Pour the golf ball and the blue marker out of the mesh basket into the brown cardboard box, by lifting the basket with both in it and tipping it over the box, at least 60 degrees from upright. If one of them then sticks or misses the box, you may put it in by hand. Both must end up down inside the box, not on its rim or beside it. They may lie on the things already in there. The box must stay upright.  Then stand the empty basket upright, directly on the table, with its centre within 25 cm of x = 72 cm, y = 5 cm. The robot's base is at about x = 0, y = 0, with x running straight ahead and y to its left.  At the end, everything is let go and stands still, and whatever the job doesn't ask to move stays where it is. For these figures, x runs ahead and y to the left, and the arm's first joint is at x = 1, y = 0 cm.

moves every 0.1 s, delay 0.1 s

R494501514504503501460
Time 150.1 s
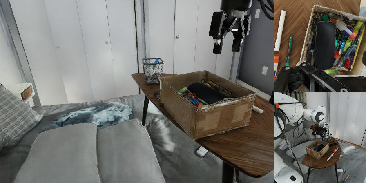C525 R563536377494599488417488446088e617454275

R487503528507507502460
R485503533508508502460
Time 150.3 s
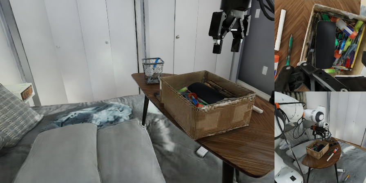C525 R562536379493599491416489447076e616454276

R482505539509510503460
R480504544510511503470
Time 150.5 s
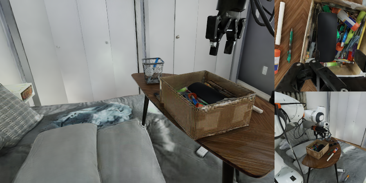C525 R559537384491599496414490450056e616454277

R479503547511512503480
R479503549512512503490
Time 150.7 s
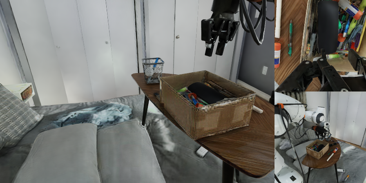C525 R556538390488599502412490454036e614454280

R479503550512512502500
R480503550512512502500
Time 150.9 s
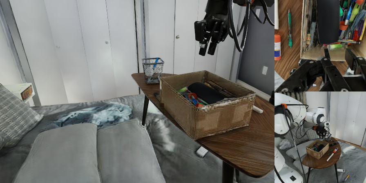C525 R553538397487599508409492458035e613454282

R480503550512513503500
R480503551512513503500
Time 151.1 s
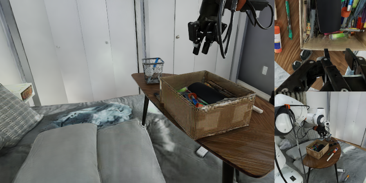C525 R550539403486598515407493463035e611455285

R481503550511512503500
R480503551511512503500
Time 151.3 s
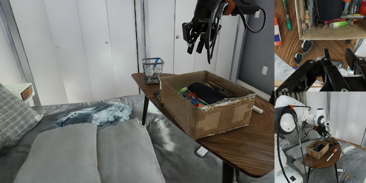C525 R547539410486596522405493468035e610455289

R479503552511512503500
R479503551512512503500
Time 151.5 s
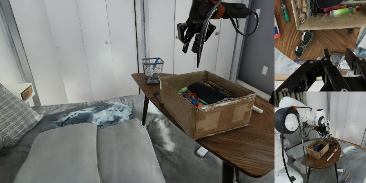C525 R544540417486595528404493473035e608456293

R479503552512512504500
R479503552512513504500
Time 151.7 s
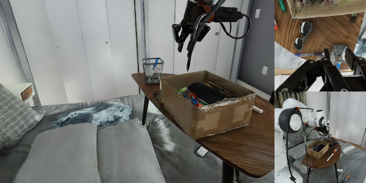C525 R541540423486593535403493478035e606457297

R479503551511512504500
R478503551511512504500
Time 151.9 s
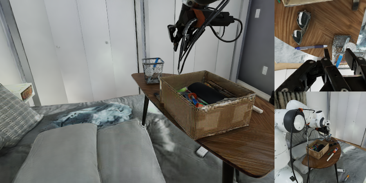C525 R538541430487590541402493484035e604459301

R478503550511512504500
R478503547511511504500
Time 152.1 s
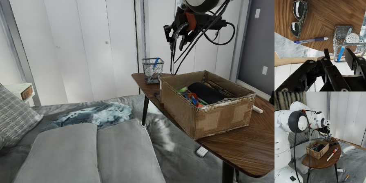C525 R536541437488587547401492489035e602461305

R481503538508508503500
R484502534507507503500
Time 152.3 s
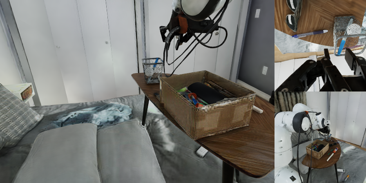C525 R533542442489585552401491493035e601463309

R487501530506506503500
R490500527506506502500
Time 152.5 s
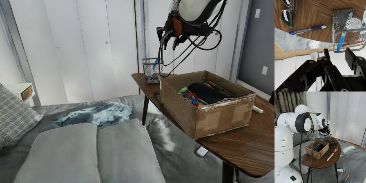C525 R531542445489583554401490496035e599464312

R491500523506505502500
R492500520505504501500
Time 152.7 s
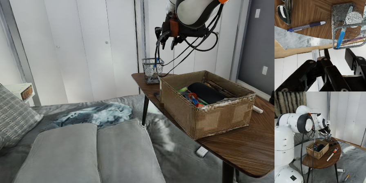C525 R530542448490582556401489498035e598465314

R493500517504503501500
R493500516504503501500
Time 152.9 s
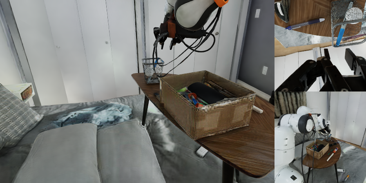C525 R529543450491581558401489499035e597466315

R494500516504503501500
R494500516504503501500
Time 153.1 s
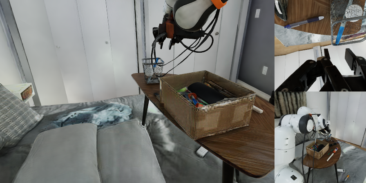C525 R529542451491580559401489500035e596467316

R495500513503502501500
R496500511502502501500
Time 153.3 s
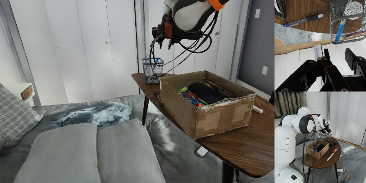C525 R528543453491580560401488501035e596468317

R497500508
R498500507
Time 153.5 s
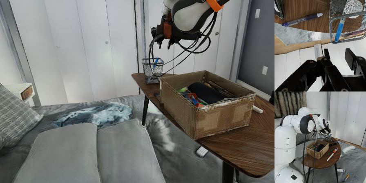C525 R528543453491579560401488502035e595468317

R499500506
R499500505
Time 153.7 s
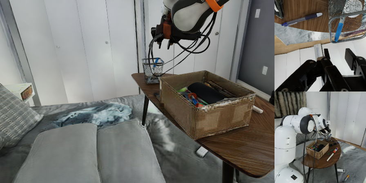C525 R528543454491579560401488502035e595468317

R499500504
R499500503
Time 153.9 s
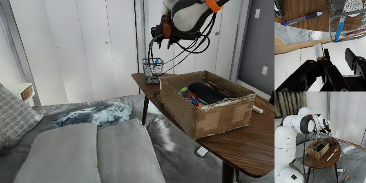C525 R527543454492579561401488502035e595469318

R499500502
hold
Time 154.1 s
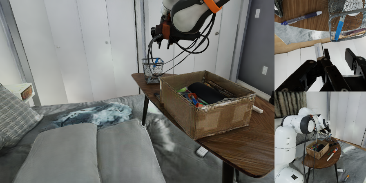C525 R527543455492579561401488502035e595469318

hold
hold
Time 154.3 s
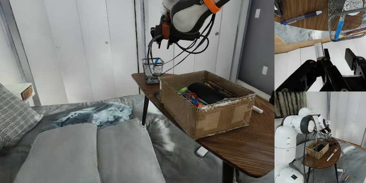C525 R527543455492579561401488502035e595469318

hold
R499512503500494500500
R498524506500489500500
R499538511500487500500
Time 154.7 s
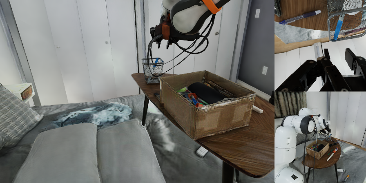C525 R526544456490578562401487499035e594470319

R500547513499488500500
R500545512498490500500
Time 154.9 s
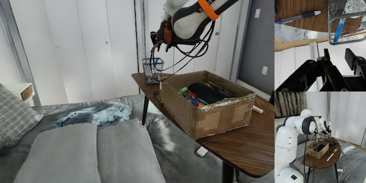C525 R527550458487578562401488494035e594472322

R498539510498493500500
R496531509499495501500
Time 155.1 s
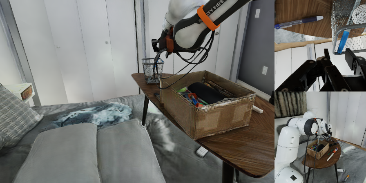C525 R527559460485578560401488490035e593475326

R496518507499497501464
R497508505499498500464
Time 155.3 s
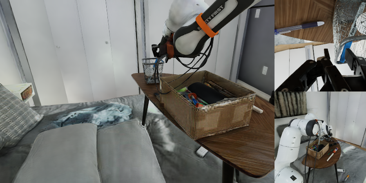C525 R526562461484578560401488489033e593477327

R499501503499498500466
R500497502500498500477
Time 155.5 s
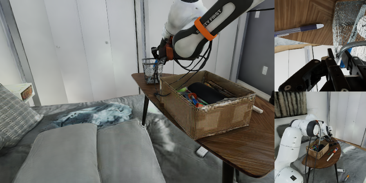C525 R526563461484578560401487489013e592477328

R501498501499498500487
R501499500499498500494
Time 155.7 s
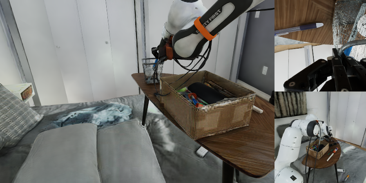C525 R526563462483578560401488489006e592478328

R501499500499499500494
R501499500499499500494
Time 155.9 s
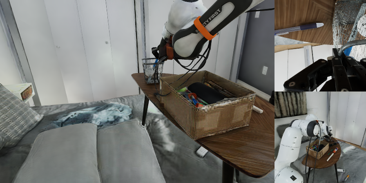C525 R526563462483578560401488488006e593478328

hold
hold
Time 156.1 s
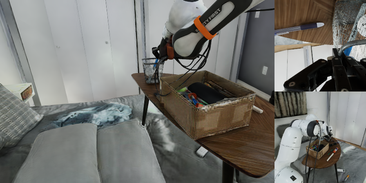C525 R526563462483579559402488488006e593478329

hold
hold
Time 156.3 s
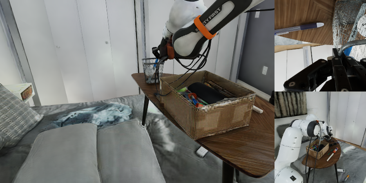C525 R526563462482579559402487487006e593478329

R500491499
R500482499
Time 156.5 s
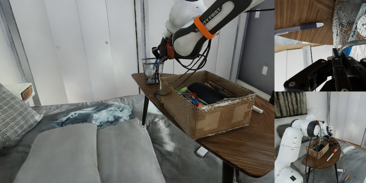C525 R526562462482579559402487487006e593478329

R501468498
R504456496
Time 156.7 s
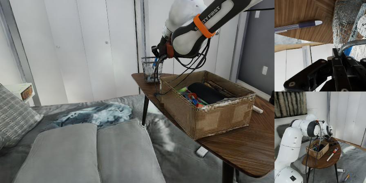C525 R525560463481578559402487487006e593477328

R505450493
R507449490
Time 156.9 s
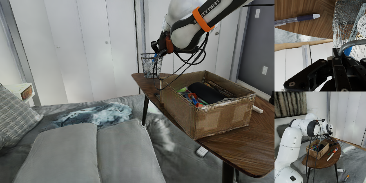C525 R525553463481578560402486487006e594476327

R507464490
R506481491
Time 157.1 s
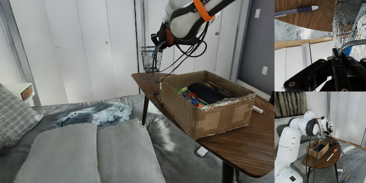C525 R525545462481578560402486487006e595474325

R506494493
R505501494
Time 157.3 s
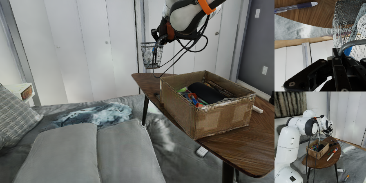C525 R525543462482578560402487487006e595473324

R505502494
R505502495
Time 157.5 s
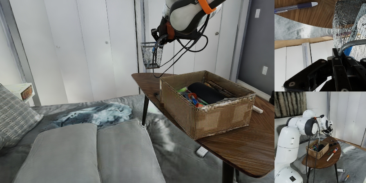C525 R525543462482578560402487487006e595473324

R504501495
R504500495
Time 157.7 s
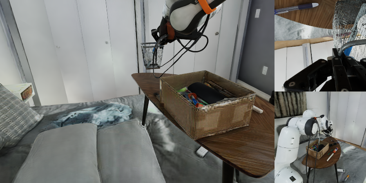C525 R525544462482579559402487487006e596473324

R503499496
R503498496
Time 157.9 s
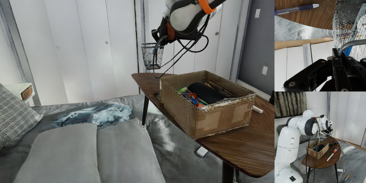C525 R526544461482579559402487488006e596472323

R502498497
R501499498
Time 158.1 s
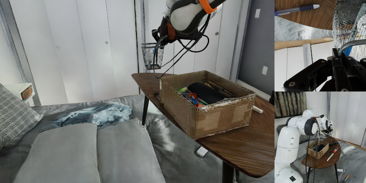C525 R526544461483579559402488488006e596472323

hold
hold
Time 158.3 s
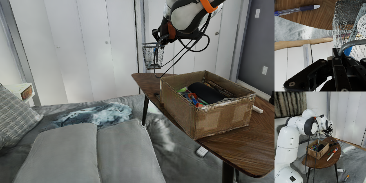C525 R526543460483579559402488488006e596472323

hold
hold
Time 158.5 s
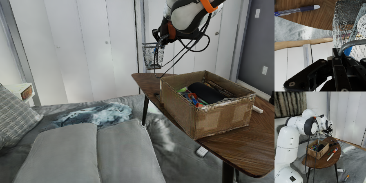C525 R526544460483579559402488488006e596472323

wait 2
R507491491498494500494
R513481480496487499494
R522471469494481498494
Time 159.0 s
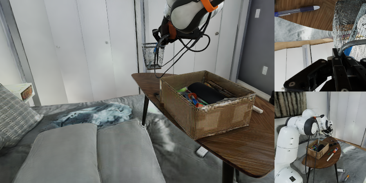C525 R527543459480580556402487483006e598470322

R528464460493477497494
R530462454493475496494
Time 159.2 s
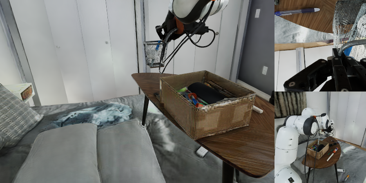C525 R530538455474582551405486474006e601467318

R529464451492473495494
R525473451492474493494
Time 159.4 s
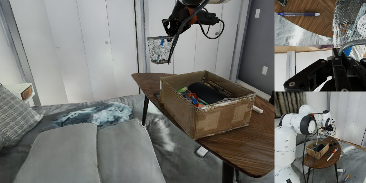C525 R535532448469585543409486462006e604464313

R521482453491475491494
R517490455491476490494
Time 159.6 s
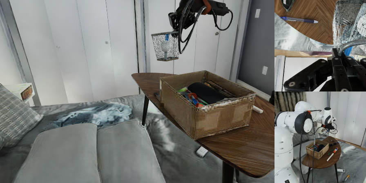C525 R538528440468588534414488450006e606461308

R515495458490477490494
R514496461490478490494
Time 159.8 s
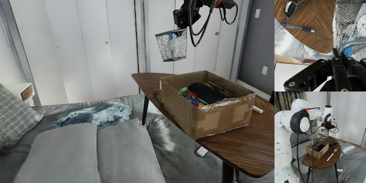C525 R540528432470592525420490440006e607460304

R514495463490478490494
R513492466490478490494
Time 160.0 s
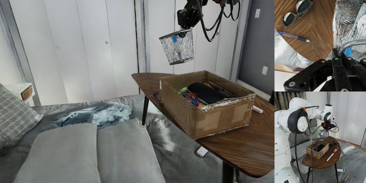C525 R542528423474596513429490430006e607459302

R514491467490478489494
R517494468490480488494
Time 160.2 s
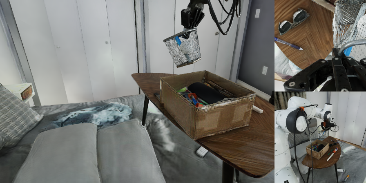C525 R543528418476597506435489425006e607459302

R521497468491481486494
R518498480495487488494
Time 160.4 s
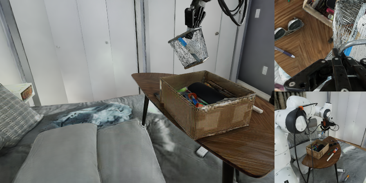C525 R546528411482598497443487419006e607459301

R519501480496489487494
R521504477497490486494
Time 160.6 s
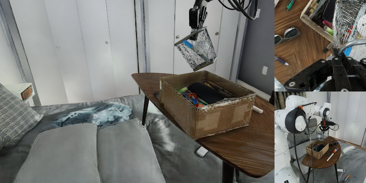C525 R548529406488599493448488416006e606458301

R521505478497491486494
R523507474497490485494
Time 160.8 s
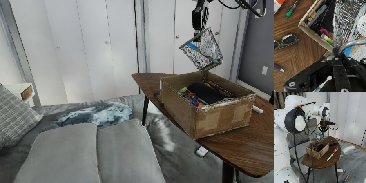C525 R550530402495599489451488413006e606458300

R526509471497490483494
R525508474498491484494
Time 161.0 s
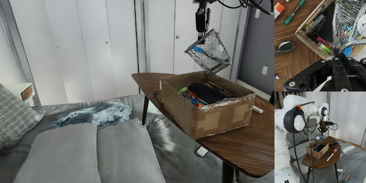C525 R554532395505599485456489411006e606458298

R525509472497490483494
R526510470497489481494
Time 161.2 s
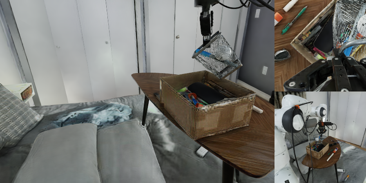C525 R556533391511598483459489409006e605457297

R522508477498491484494
R516510487498494482494
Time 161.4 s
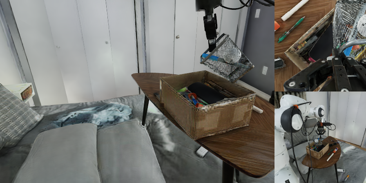C525 R558535385521596481463489408006e605457295

R511512495497496479494
R505515504497498475494
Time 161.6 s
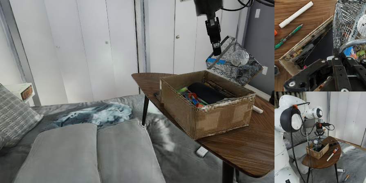C525 R561536382530593479466490406006e604457296

R496519511497500473494
R490520518497501473494
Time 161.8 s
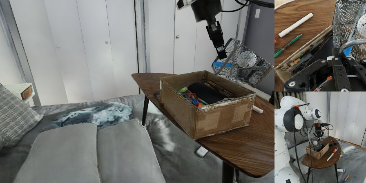C525 R563539379543587478467492406006e602459300

R486519522496502473494
R485517524496503474494
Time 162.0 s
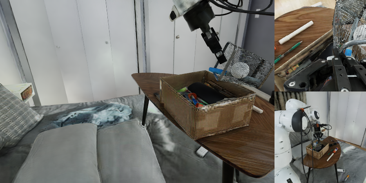C525 R562542379556579476467494406006e599462307

R484515524497504474494
R484512523498504478494
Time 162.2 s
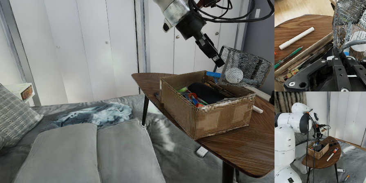C525 R561543380566570473467495406006e594468315

R485509522499503481494
R487506520500503483494
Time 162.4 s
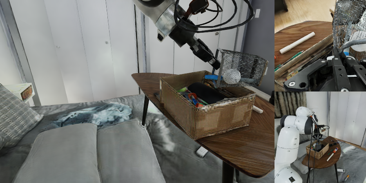C525 R560545381573562471467495406006e589473321

R488503519501503485494
R489501518502503485494
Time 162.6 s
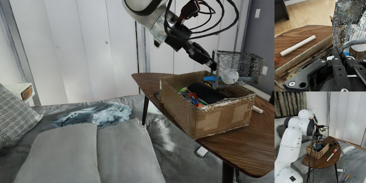C525 R559545381578556470466496406006e585478325

R489501517502503485494
R489502516502503485494
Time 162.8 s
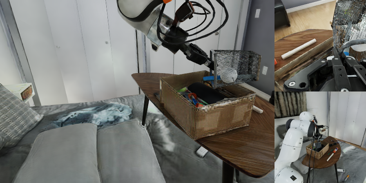C525 R558544382581550469466497406006e582482327

R488504515502503485494
R489505514501502485494
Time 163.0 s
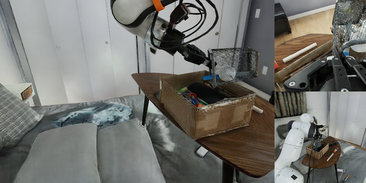C525 R557544382584543468466499406006e578487329

R489504514501502485494
R489503514500501485494
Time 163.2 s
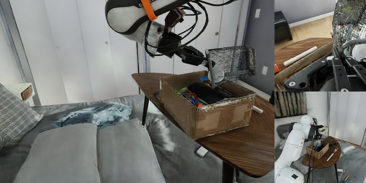C525 R557544383587536468465500406006e574492330

R488502514499501484494
R488502513499501482494
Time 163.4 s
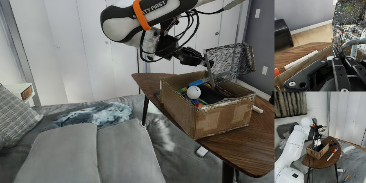C525 R556543383590529468466501406006e570497331

R487502512499502481494
R488506509501502487494
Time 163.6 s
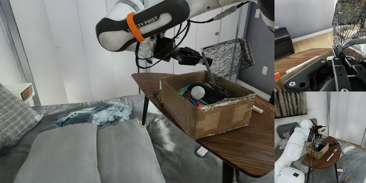C525 R555541385593519468467501406006e565504331

R489509507503502492494
R493509505504502497494
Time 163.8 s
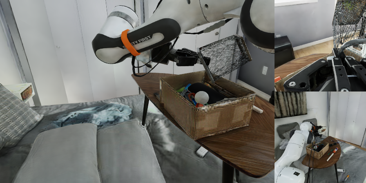C525 R554542385594513467467502406006e561510331

R496505506504502499494
R498502507504501500494
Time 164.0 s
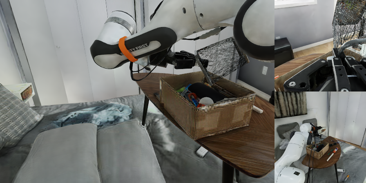C525 R553543384593513466466502406006e560513331

R499503507504501499494
R498504506504500499494
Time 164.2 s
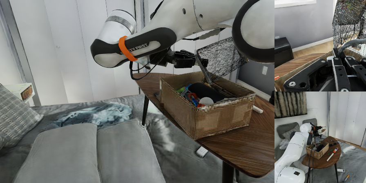C525 R553542385593513466465503406006e560514331

R498504503
R498502502
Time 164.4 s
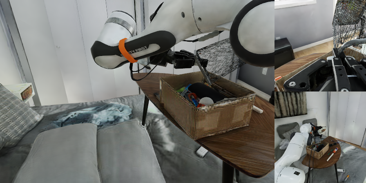C525 R553543386593513466465505406006e559516331

hold
R500498501
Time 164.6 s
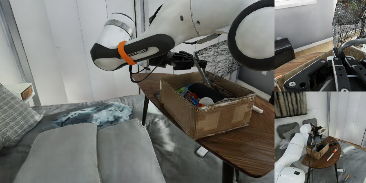C525 R553544386593513466465506406006e559517331

R501498500
hold
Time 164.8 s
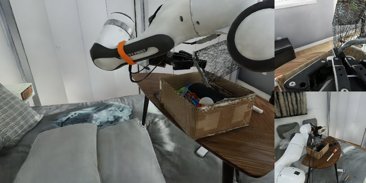C525 R552543386593514466465506406006e559517331

hold
hold
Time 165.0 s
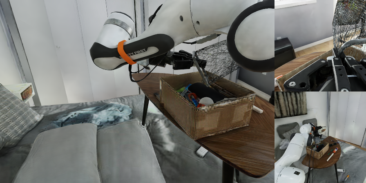C525 R552543386593514466465506406006e559517331

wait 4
R512487497500500504494
R523474494501500509494
R528469494504500517494
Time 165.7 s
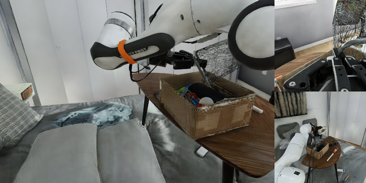C525 R554542386593515465464504407006e561512332

R529467494508499523494
R523473493510499526495
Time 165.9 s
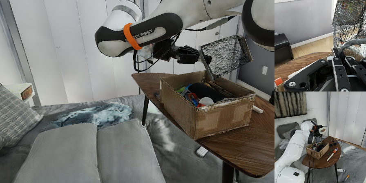C525 R558538386590525464463502407006e568501332

R517482491510498526494
R512492491510498526494
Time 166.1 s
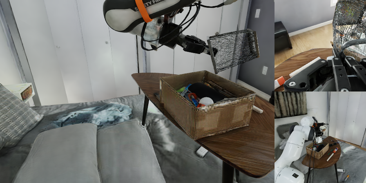C525 R560533386585540465462500407006e575490330

R510499492510498525495
R505503493510499525494
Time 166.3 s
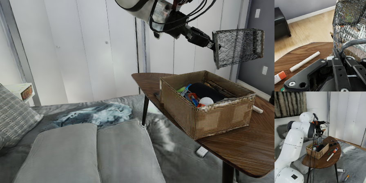C525 R561531385579552468463498407006e582481326

R502503495510500526494
R496503496510500527495
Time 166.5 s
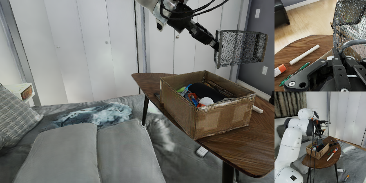C525 R562532385572563470464496407006e588474322

R492502497510500527494
R490501498510500528495
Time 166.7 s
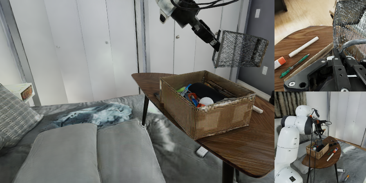C525 R561532385562573472463495407006e593469317

R489500499510499528494
R488498504510499528495
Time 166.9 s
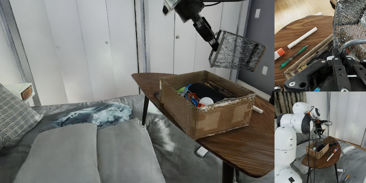C525 R559532385551582474463494407006e597465312

R487497509510499528495
R484494521510500529495
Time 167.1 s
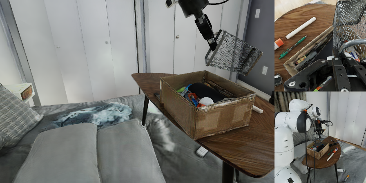C525 R557532386540589478464493407006e600462306

R481492531510500529495
R478490539509500529495
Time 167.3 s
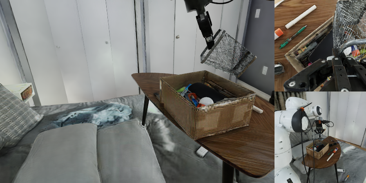C525 R555531389527595481465491407006e603460303

R476489544509500529495
R473488546509500529494
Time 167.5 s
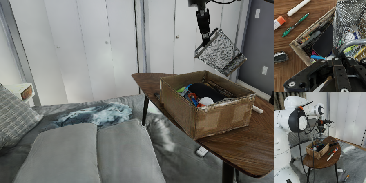C525 R552530395513598484465490407006e604459302

R472487547510501529495
R473488549509501526495
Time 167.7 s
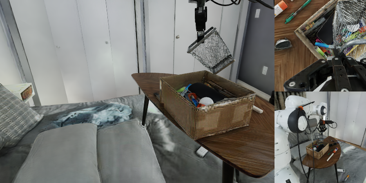C525 R549528401499599488466488407006e605459302

R474491550509501523495
R475495548508501519495
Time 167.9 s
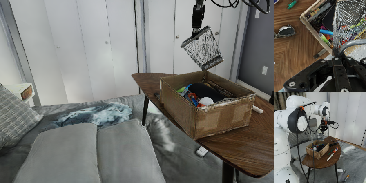C525 R546527407487599492466488407006e606459303

R473498551507501518495
R471498554506501517495
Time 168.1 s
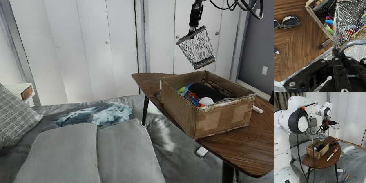C525 R544527413480598495466488407006e606460305

R471497556506501517495
R471497559506501517495
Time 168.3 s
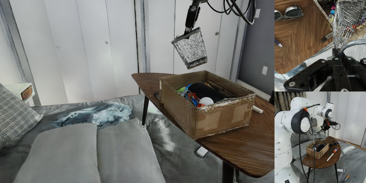C525 R541528419473596497466488407006e606461309

R472496560506501518495
R472496560506501517495
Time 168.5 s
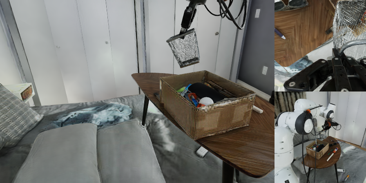C525 R538529425466594500466487407006e606464313

R473501559506501517495
R472506559506501516495
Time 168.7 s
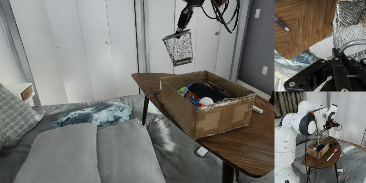C525 R535529432460591502466487407006e606466318

R473509556506501515495
R474517552505501513495
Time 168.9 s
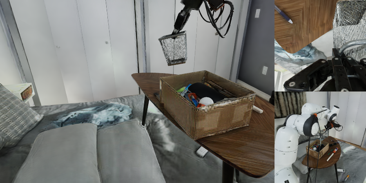C525 R533532438454589504467487407006e606469322

R475522548505501512495
R475525544505501511495
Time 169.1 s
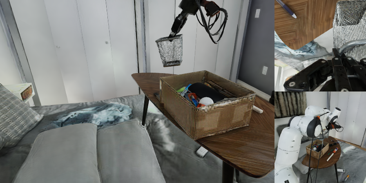C525 R531536444451587505466487407006e605472326

R475528543505501511495
R476529542505501511495
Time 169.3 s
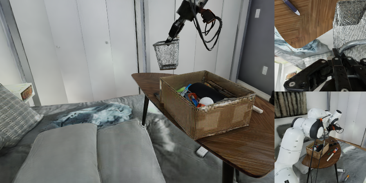C525 R528541448448585507466487407006e605476330

R477529542505501510495
R480529536504501509495
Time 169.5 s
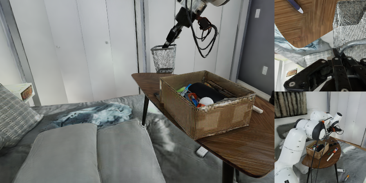C525 R526547452445583508467486407006e605479334

R482528530504501507495
R484524525503501506495
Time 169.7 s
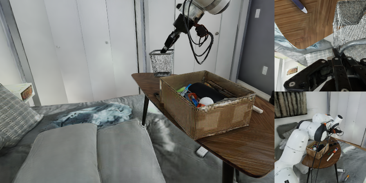C525 R525552455443582508467486407006e604483337

R486518521503501506495
R487513519504501505495
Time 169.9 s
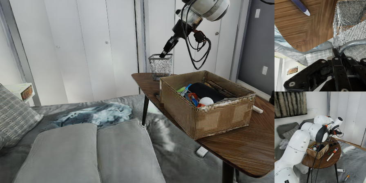C525 R524557457442581508467486407006e604485339

R489506517504501505495
R490504514503501504495
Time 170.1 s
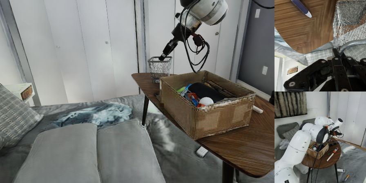C525 R524559458442581509467486407006e604486340

R490503513503501504495
R490504512503501504495
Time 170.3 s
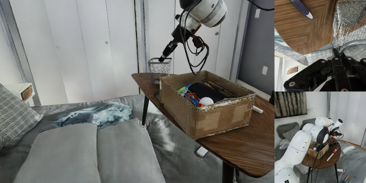C525 R524560458442581509467486407006e604487340

R491505512503501504495
R491506512503501504495
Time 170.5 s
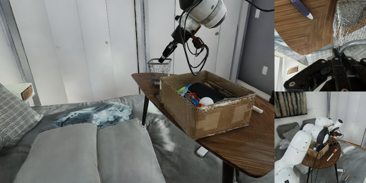C525 R524561458441580509467486407006e604487341

R492507511503501503495
R492505511503501503495
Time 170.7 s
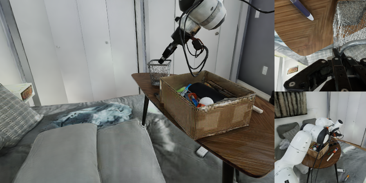C525 R524563458441580509467486407006e604488341

R492502510503501503495
R492502509503501503495
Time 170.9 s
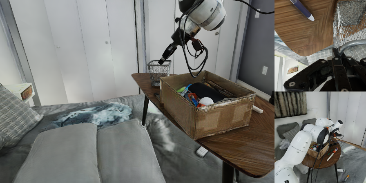C525 R524563458441580509467486407006e604488341

R492501509503501503495
R492501509502501503495
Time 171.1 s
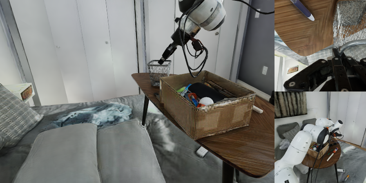C525 R523563459441580509467486407006e604488341

R493501509502501503495
R494501507
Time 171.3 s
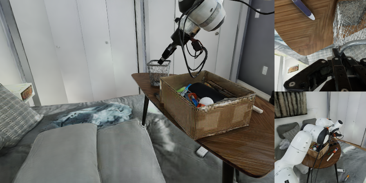C525 R523563459440579510466486407006e604488342

R495501506
R497501504
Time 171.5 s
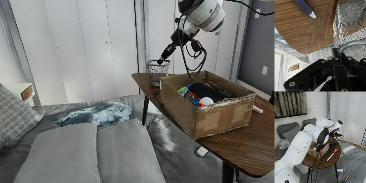C525 R522563460439579511466487407006e603489342

R498501503
R499501503
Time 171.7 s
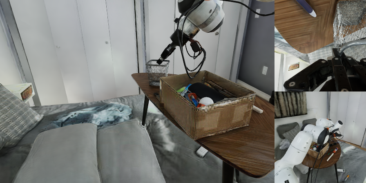C525 R522563460439578511466487407006e603489342

R499501502
hold
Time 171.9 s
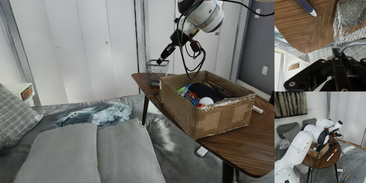C525 R521563461439578511466487407006e603490342

hold
hold
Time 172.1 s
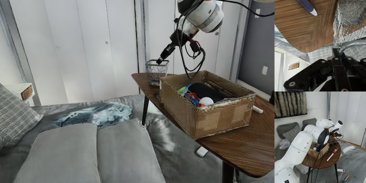C525 R521563461439578511466487407006e603490342

hold
hold
R501501499500500499530
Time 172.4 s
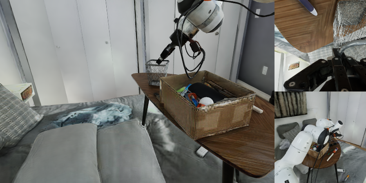C525 R521563461439578511466487407006e603490342

R501501499500500499530
R501501499500500499529
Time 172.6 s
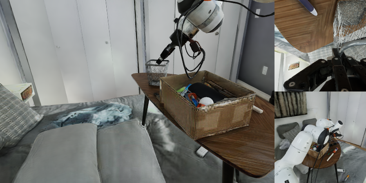C525 R521563461439578511466487407016e603490343

R502499500500500499519
R502496501501500499510
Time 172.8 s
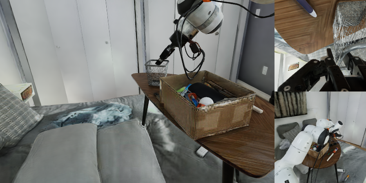C525 R521564461439578511466486407035e603490343

R502496501
R502496500
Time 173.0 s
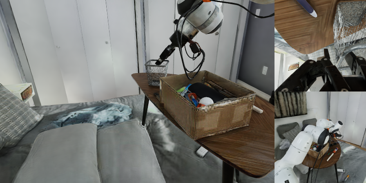C525 R521564461439578511466487407035e603490343

R502497499
R502498499
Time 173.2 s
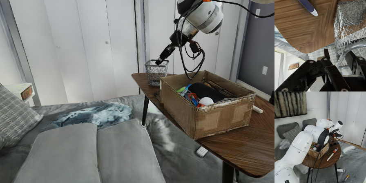C525 R521563461439578511466487407035e603490343

R502499498
R501499498
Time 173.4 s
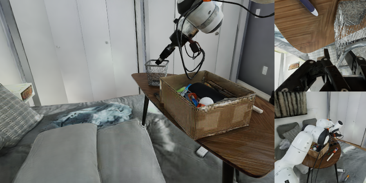C525 R521563461439578512466487407035e603490343

R501499498
R505489496
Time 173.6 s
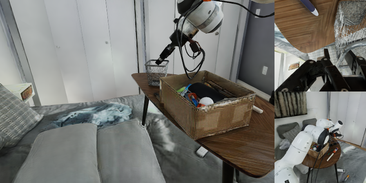C525 R521563461439578512466488407035e603490343

R509478495
R515465492
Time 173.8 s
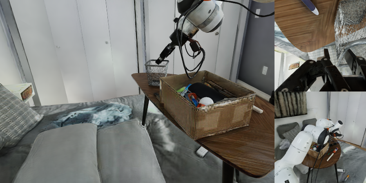C525 R522561462439578513466489407035e603489342

R519455488
R523450484496500500524
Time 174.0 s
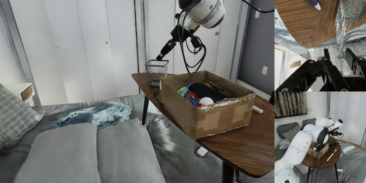C525 R523555462439578514466491406035e604487340

R524449482495500500524
R522455482495500500522
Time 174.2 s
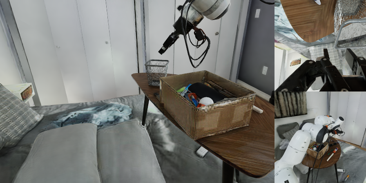C525 R527546461439578514467491406047e605484338

R519461483495500501512
R512477486495500501500
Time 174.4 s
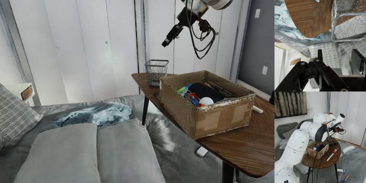C525 R530539460440579514467491406060e606481336

R507490488495501501500
R502500490495501501500
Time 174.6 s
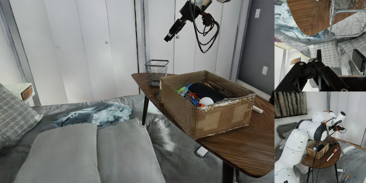C525 R532535459440579514467492406060e607479335

R500504491495500502500
R500504491495500502500
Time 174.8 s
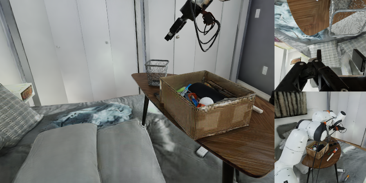C525 R532536459440579514467491406060e607479334

R500503492496500502500
R500501494497501502500
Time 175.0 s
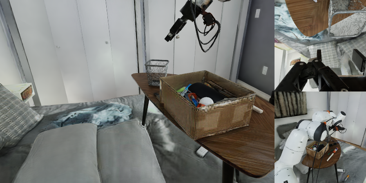C525 R532537458440579513467490406060e607479334

R500499495
R499498496
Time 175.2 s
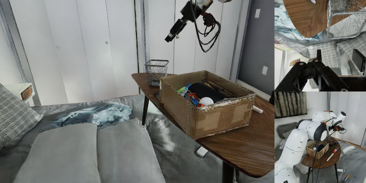C525 R532537458439579512466488407060e607479334

R499498497
R499498498
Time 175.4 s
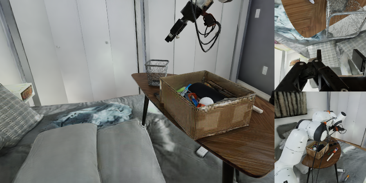C525 R532537457439578512466487407060e608479334

hold
hold
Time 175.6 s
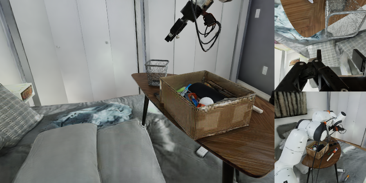C525 R532536457439578511466487407060e608479334

hold
hold
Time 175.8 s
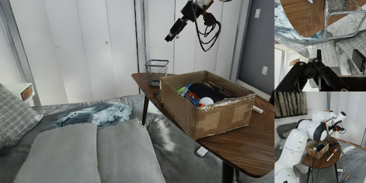C525 R532536457439578511466487407060e608478334

hold
hold
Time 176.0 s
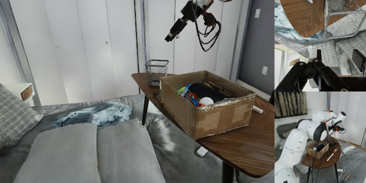C525 R532536457439578511466487407060e608478334

hold
hold
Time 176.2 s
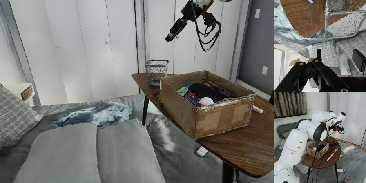C525 R532536457439578511466487407060e608478334

hold
hold
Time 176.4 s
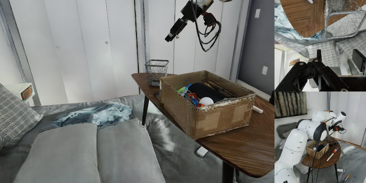C525 R532536457439578511466487407060e608478334

hold
hold
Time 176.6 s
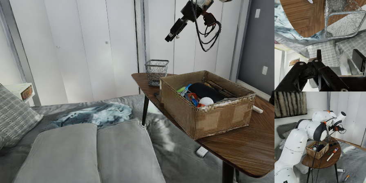C525 R532536457439578511466487407060e608478334

hold
hold
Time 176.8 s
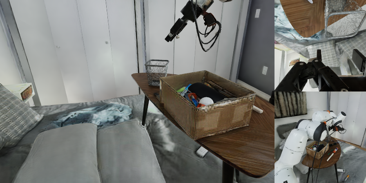C525 R532536457439578511466487407060e608478334

done
